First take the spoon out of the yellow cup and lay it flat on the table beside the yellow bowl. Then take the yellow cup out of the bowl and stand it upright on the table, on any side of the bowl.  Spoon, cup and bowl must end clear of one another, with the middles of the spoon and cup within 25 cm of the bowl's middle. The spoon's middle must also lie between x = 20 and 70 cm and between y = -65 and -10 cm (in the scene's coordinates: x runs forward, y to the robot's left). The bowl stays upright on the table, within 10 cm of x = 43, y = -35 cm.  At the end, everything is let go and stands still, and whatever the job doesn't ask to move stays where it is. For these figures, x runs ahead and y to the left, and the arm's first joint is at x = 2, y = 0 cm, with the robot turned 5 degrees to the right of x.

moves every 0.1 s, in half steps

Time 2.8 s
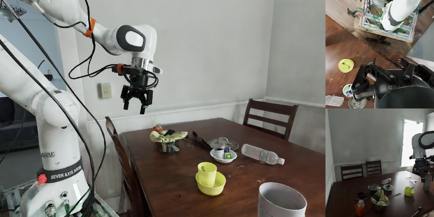C512 R470548421477596487417488555089e393452360

R529506492499504502460
R556514484498506507460
R596522473494510510460
R631528463494512514469
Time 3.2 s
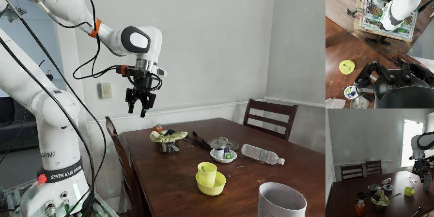C512 R475550419474596487420486558060e398450363

R655536459492512517479
R669542457490512517489
R672550456488512518500
R673554458488512518500
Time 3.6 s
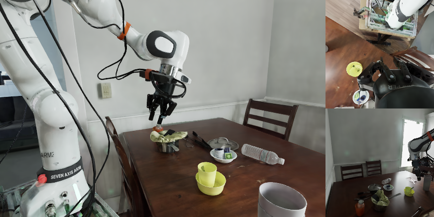C512 R495556412466593487426482565044e416447377

R670560463489514520500
R667562468491514519500
R662570469491514521500
R655572469492514523500
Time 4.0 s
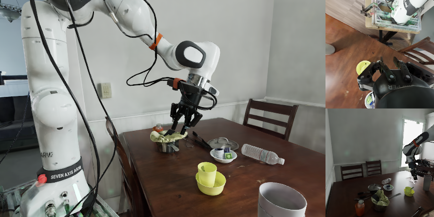C512 R515564406460590486432480571044e437450391

R647582469494512522500
R643588470494512522500
R623592474495510520500
R609590480497508518500
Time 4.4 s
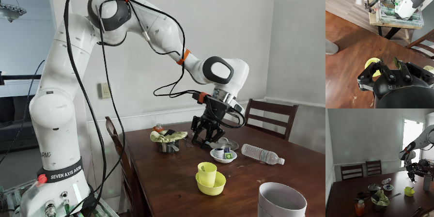C512 R534579400450585486440477577044e462465403

R584578489497506513500
R565562496499504511500
R544534502502502508500
R529510506504502505500
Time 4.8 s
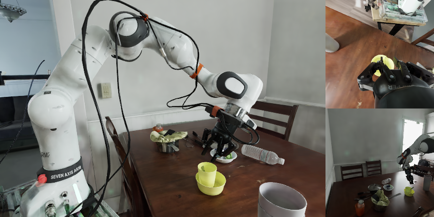C512 R542590398446583485443477579044e473477406

R519494509505500503500
R513486509505500503500
R508484508505500503500
R506488507505502503500
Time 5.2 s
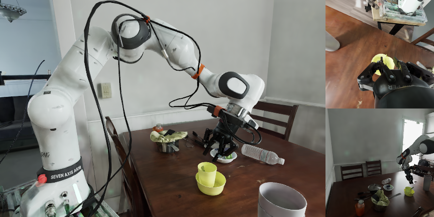C512 R544589399446582485443477579044e474478406

R505492505
R505498503
hold
hold
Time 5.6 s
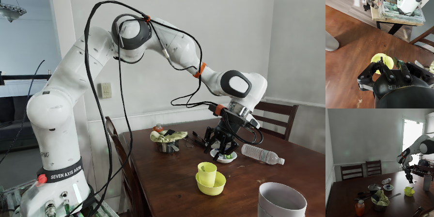C512 R544588399445582487444475579044e475479405

hold
hold
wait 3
R484516496500494500500
R469534492500488500500
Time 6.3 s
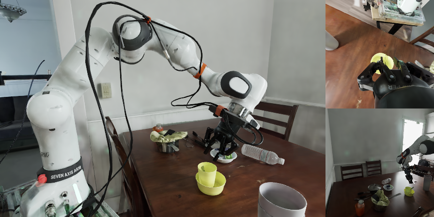C512 R544589399444582487443474578044e475479406

R457552489500486500500
R450564485497486497500
R453558482496488495500
R460548482496490495500
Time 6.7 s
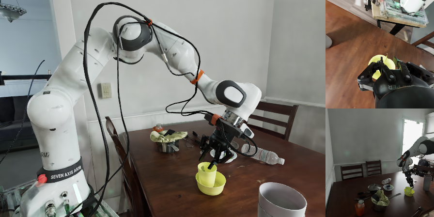C512 R539597399444581486441473576044e475479406

R471528485496492495500
R482512486496494495500
R489502489496494495500
R493498490496494495500
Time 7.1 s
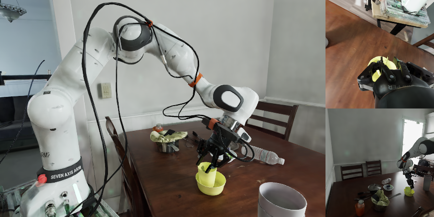C512 R537601398443581485440472575044e475479407

R493498490496494495500
R493498490496494495500
R490496493498496494500
R489496497
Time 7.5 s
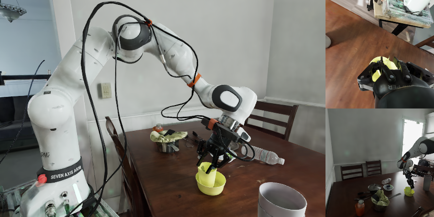C512 R537601397446582483438475574044e474478407

R491494498
R495496497
hold
hold
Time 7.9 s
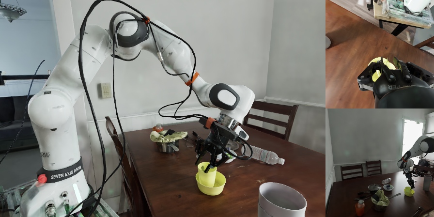C512 R536600397446583483438475574044e472476407

R503502497
R503502497
R504502499
R504502499
R504502499
R504502499
R504502499
R502502501
R502502501498500501460
R502502501498500501460
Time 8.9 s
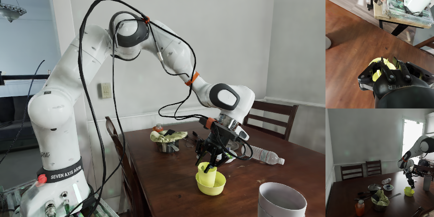C512 R536600397446583483438475574036e472476407

R502502501498500501460
R502502501498500501469
R502502501498500501479
R502502501498500501489
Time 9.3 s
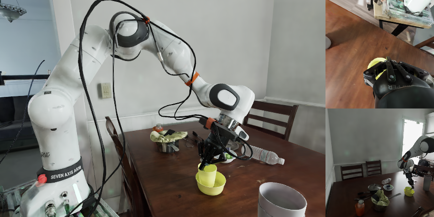C512 R536600397446583483438475574002e472476407

R501486498
R501470496
R495444491504500499500
R489420489508502498498
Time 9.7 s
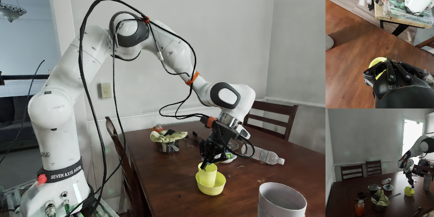C512 R537599396447583482437476574002e472476407

R481398485517502493498
R474386482528500490498
R465392481534498488498
R458404483536498488498
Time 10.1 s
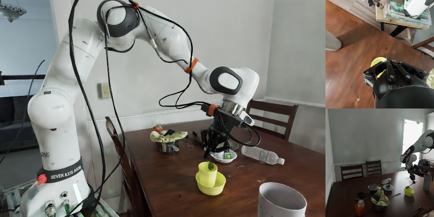C512 R539585393452587488436474572002e466468402

R459436493529500492498
R462464504522500496498
R470488511516500498498
R475500515514500498498
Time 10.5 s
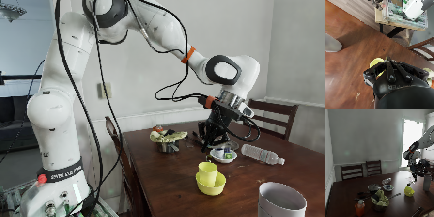C512 R536578391454589494435471571002e460462398

R481502514512500499498
R483500513512500497498
R486496510510500497498
R490492509508500498498
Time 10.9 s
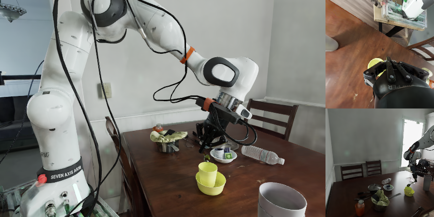C512 R534579392454589497435469570002e460462397

R495492505
R499494502
hold
R501504498
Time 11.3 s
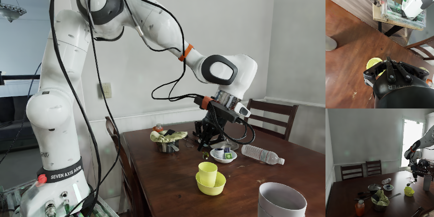C512 R533578393455589499435468569002e458460396

R503506497
R504506499
R504504499
R504504499
R504504499
R504504499
R504504499
R531508500504490493498
R560512500510478485498
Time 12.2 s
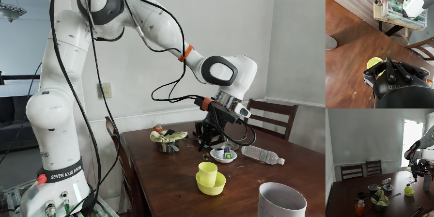C512 R535579393457590499433468567002e458461396

R583516500517470479498
R598516500520464476498
R603518498520462476498
R606518499522462475498
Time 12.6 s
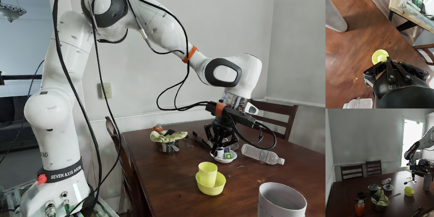C512 R548581393469595502418472551002e461463395

R606520501522462475498
R607520503522460475498
R606520501522460473498
R609520503522460473498
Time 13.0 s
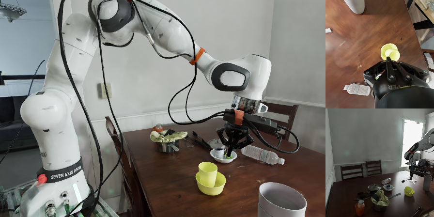C512 R562584393482598508407480531002e467467394

R605524504522460473498
R603528504522460473498
R597538504522460473498
R590544504522458473498
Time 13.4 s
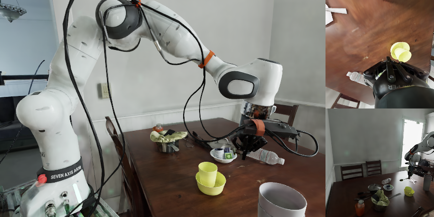C512 R575589393493598517401491510002e472472391

R582556504522458473498
R576562506522458473498
R566574506522460473498
R558584509521460471498
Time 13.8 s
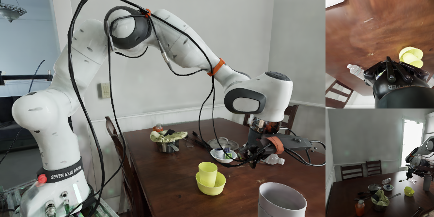C512 R585598392502596527401505490002e479478387

R542562509515470479498
R531566508514472482498
R525562509514474482498
R522560512514476482498
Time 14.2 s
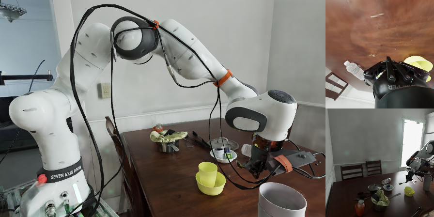C512 R587608392506594534403514479002e483484383

R517544510511482487498
R515540508508488492498
R515532508505490495498
R515530510505492495498
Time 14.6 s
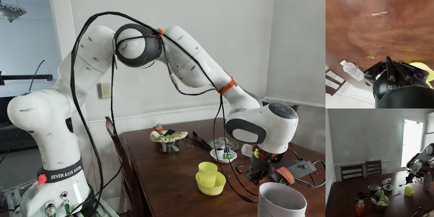C512 R588615392508592538406520473002e485488380

R513528511503494495499
R513524511503494495499
R511522509
R511520509
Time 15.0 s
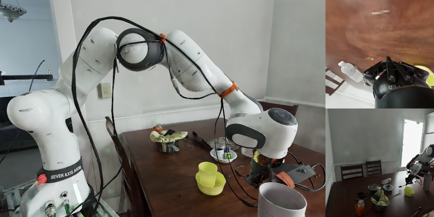C512 R588619393509592539407521471002e486491379

R510520507
R510520507
R510516507
R510512507
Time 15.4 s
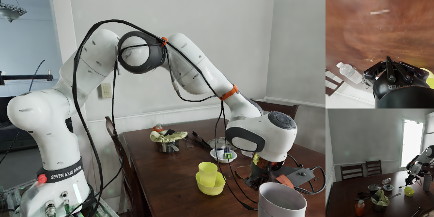C512 R588621393509592539407521471002e487492379

R510506507
R510504507
R510502507
R508502508
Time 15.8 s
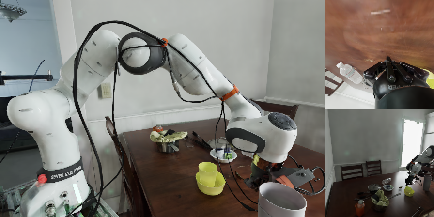C512 R589622393509592539407521471002e487493379

R508502506
R505502505
hold
hold
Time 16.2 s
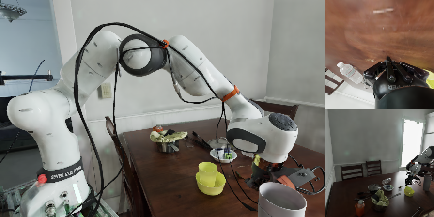C512 R590622394509591540407523470002e488494379

hold
hold
hold
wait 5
R496498501501500502540
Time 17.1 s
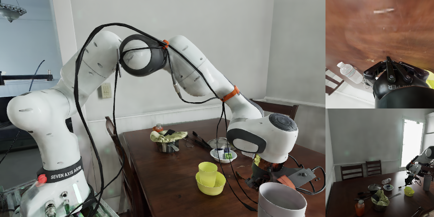C512 R590622394509591540407523470002e488494379

R496498501501500502540
R496496501501500502537
R496494501501500502528
R498478499500500500519
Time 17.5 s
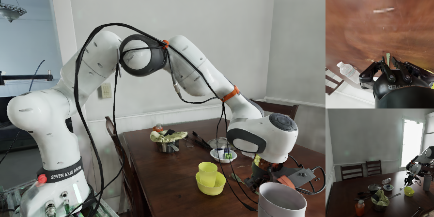C512 R590622394509591540407522470038e488494379

R499462496500500500509
R499432496493500504500
R495404495486500508500
R477382500471502514500
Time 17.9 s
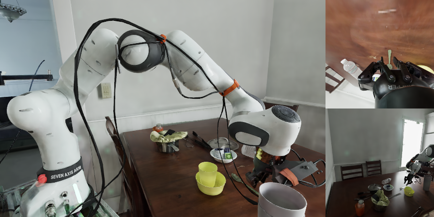C512 R591617394509591540408523469042e487491379

R458372507458504520500
R420386526450506522500
R385408543449506525500
R354444549452506522500
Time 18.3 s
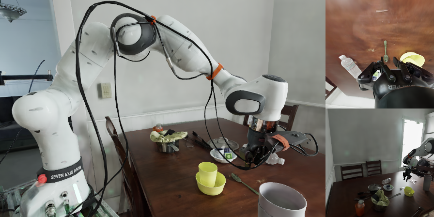C512 R584599400499598519406506466042e479480390

R337472548458506520500
R338490537464508514500
R348496528470508511500
R377494514475506507500
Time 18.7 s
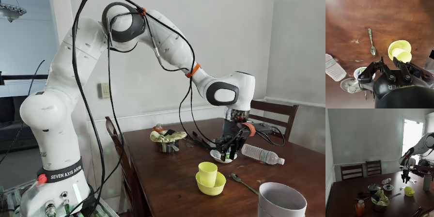C512 R564598410489599504406491467042e470471398

R402492507480506502500
R439488496485506498500
R465488487488504495500
R483488482490504494500
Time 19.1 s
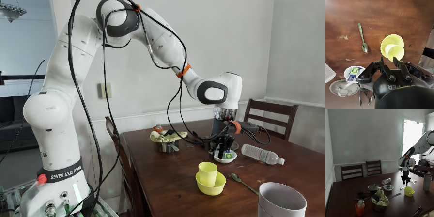C512 R555598412486599500406486468042e465467400

R491490482492504492500
R493490483492504494500
R492492488494504493500
R492492492495502495500
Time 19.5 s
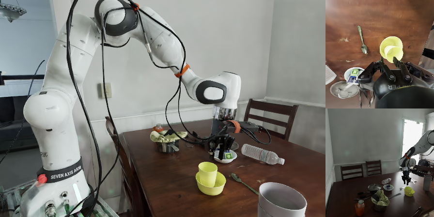C512 R555598410487599498406487469042e464466400

R495492495
R498494499
hold
hold
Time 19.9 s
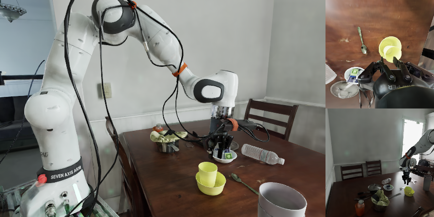C512 R554596410488599496406488469042e463465400

R502504499
R502504499
R502504499
R504504501
R504504501
R504504501
R504504501
R504524499
R503544497
R501562498
R499574498
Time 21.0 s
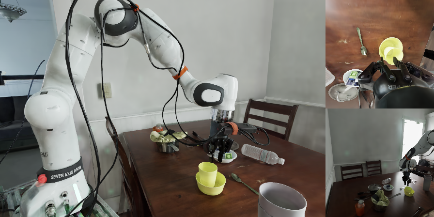C512 R554601409489599495405488470042e465467401

R498568501
R497556505
R500534508
R501518510
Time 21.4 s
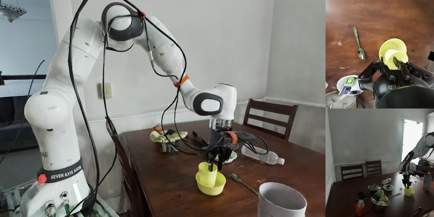C512 R553609408489599493406487470042e468470402

R503506510506500500500
R503502512506502500500
R501502510506502500500
R501502510506502500500
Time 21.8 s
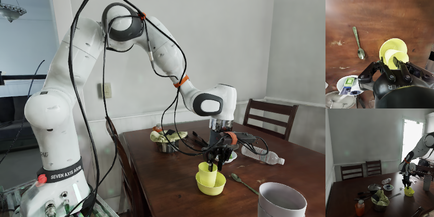C512 R553609408489599494405487470042e468470402

R503502510506500500500
R502502506
hold
hold
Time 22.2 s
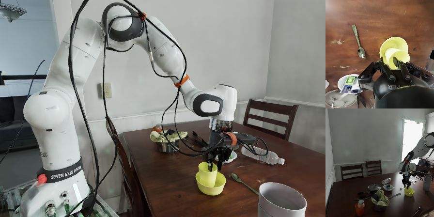C512 R553610409489599496405488470042e468470402

hold
hold
hold
hold
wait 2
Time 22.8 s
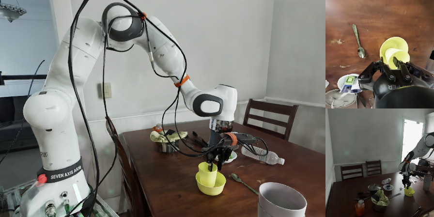C512 R553610409489599497406488469042e468470402

R502498499500500500460
R502498499500500500460
R502500499500500500462
R499500498500500500472
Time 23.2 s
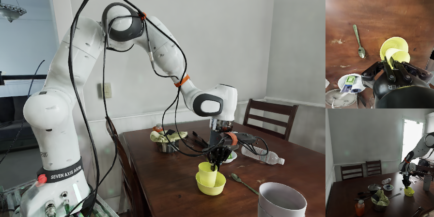C512 R554609409489599497406488469014e468470402

R499500498500500500482
R499500498500500500491
R499484498
R499466498
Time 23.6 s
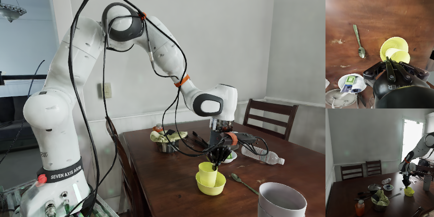C512 R554609409489599497406488469004e468470401

R498440499
R496416499
R489404497
R486402494
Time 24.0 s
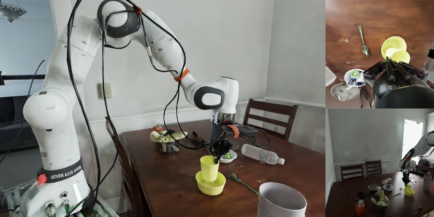C512 R556601410490600499405490469004e465467400

R483428490
R482456486495500504496
R479478485493500504496
R479490485493500504496
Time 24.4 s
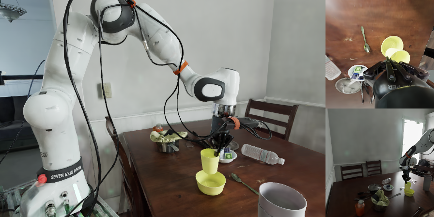C512 R556594411491600500405491469004e462464399

R479492485493500504496
R479492485493500504496
R482492488493502504496
R486492494
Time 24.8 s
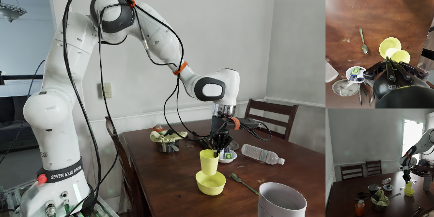C512 R554594409489599497406488469004e462464399

R490492501
R495494504
R497496503
hold
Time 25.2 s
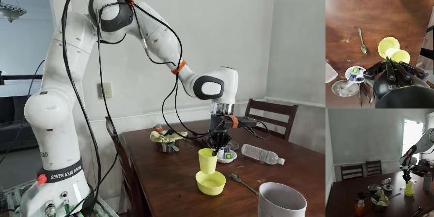C512 R553593409489599496405488470004e461463399

hold
hold
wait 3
R497502528
R495502555
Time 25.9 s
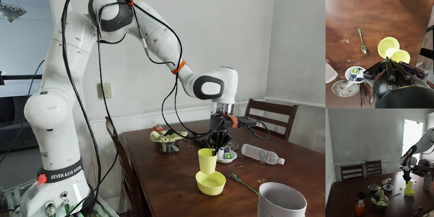C512 R553593409488599496405488470004e461463399

R490502582
R489502601
R490500598
R493508595
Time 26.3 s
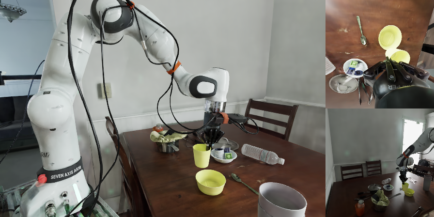C512 R550594423488599496406488470004e460463403

R499516592
R501522585
R507544571
R511560555
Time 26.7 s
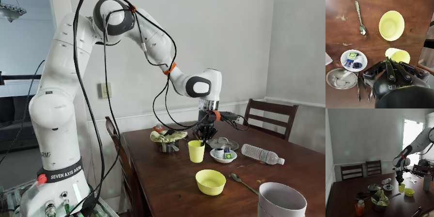C512 R546595435488599495406487469004e459464407

R518568543
R523560531
R526556526
R527548522
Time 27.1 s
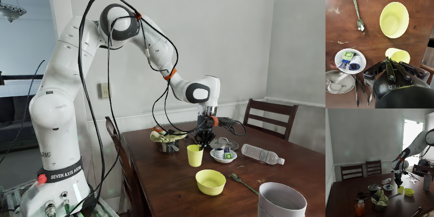C512 R546601437487599494406486469004e462467409

R524544520505502496496
R524540520505502496496
R522536521505502496496
R522536521505502496496
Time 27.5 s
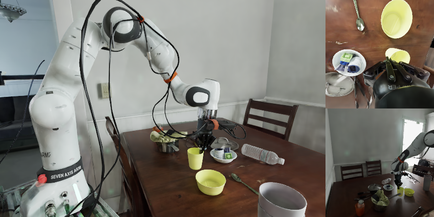C512 R546606437488599494406486469004e464469410

R522536521505502496496
R522536521506502498496
R522532519506502498496
R522528519508502498496
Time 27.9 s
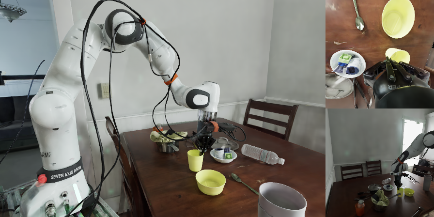C512 R546608437487599493406486469004e465471411

R522522519507502496496
R520518519508502498496
R520518519508502498496
R520518519508502498496
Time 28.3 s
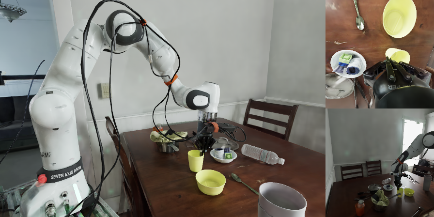C512 R547609438488599494406487469004e465471411

R517516516506502498496
R513512509
R509508504
R504504501
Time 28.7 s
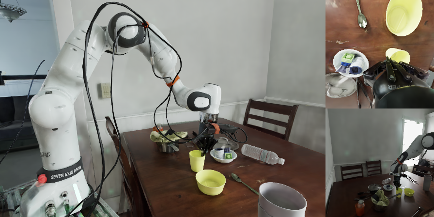C512 R549610439489599496405488471004e467473411

hold
R498504501
R498504501
R498504501
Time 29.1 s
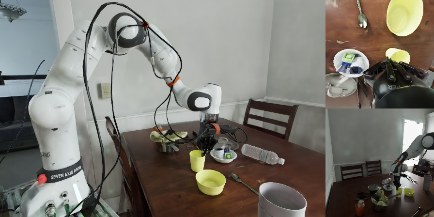C512 R549610440489599496405488470004e467473411

R498504501
R498504501
R498504499
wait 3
R498502499500500500540
R498502499500500500540
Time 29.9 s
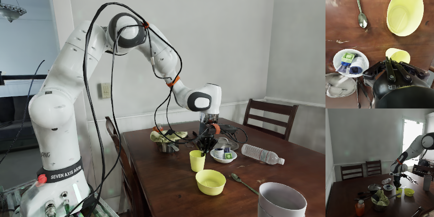C512 R549611439489599496405488470011e467473411

R498500501500500500540
R502492499500500500534
R505468503499500498525
R507450504501500498516
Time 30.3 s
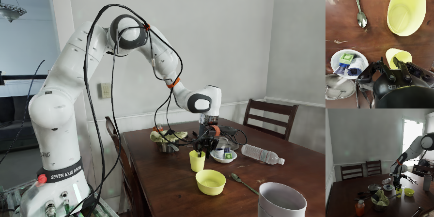C512 R549613440488599496406488470044e468474412

R507426502500500500506
R502406499
R498388494
R497376490
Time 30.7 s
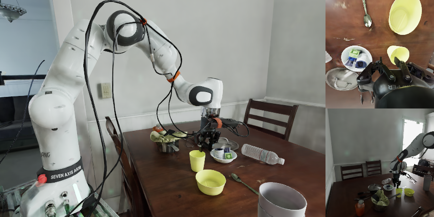C512 R552602442490599498405490469050e465471410

R496384487
R493394483
R490428480494500502500
R488456479492500502500
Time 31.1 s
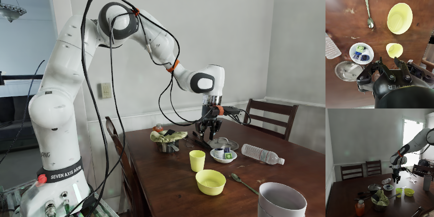C512 R553590443490600500405490469050e461467408

R485476477492500502500
R485484475490502503500
R485486475492502502500
R485486477492502502500
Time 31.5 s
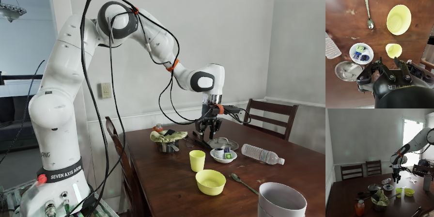C512 R553589442490599499406490468050e461466407

R486484481494502502500
R488486487
R490490493
R491496498
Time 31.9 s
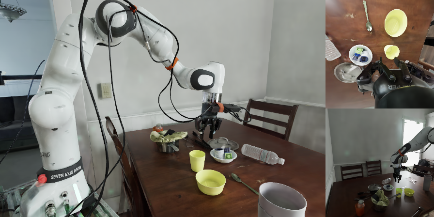C512 R552587440489599497406489469050e460465407

R494500500
R496502501
R499504502
R503502503
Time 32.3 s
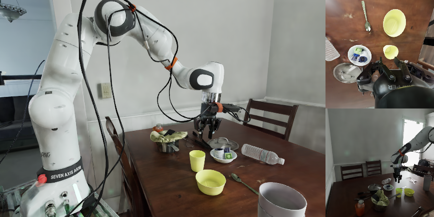C512 R551587440489599497405488470050e459464407

R503502503
R505500503
R505500503
R506500500
R506500500
R506500500
R505500503
R505502503
R505502503
R503502503
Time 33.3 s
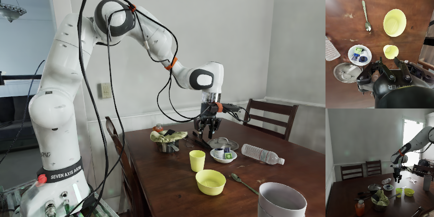C512 R551587440489599497405488469050e459464407

R502502501
hold
hold
hold
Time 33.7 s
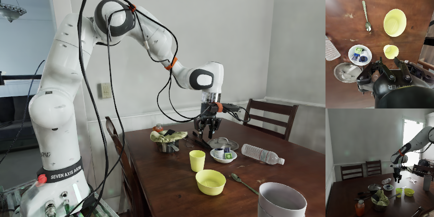C512 R551587440489599497405489469050e459464407

hold
hold
hold
hold
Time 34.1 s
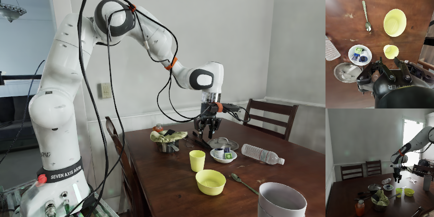C512 R551587440489599497405489469050e459464407

hold
hold
hold
hold
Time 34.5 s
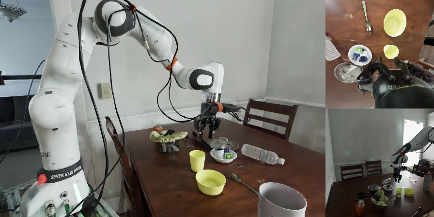C512 R551587440489599497405489469050e459464407

done
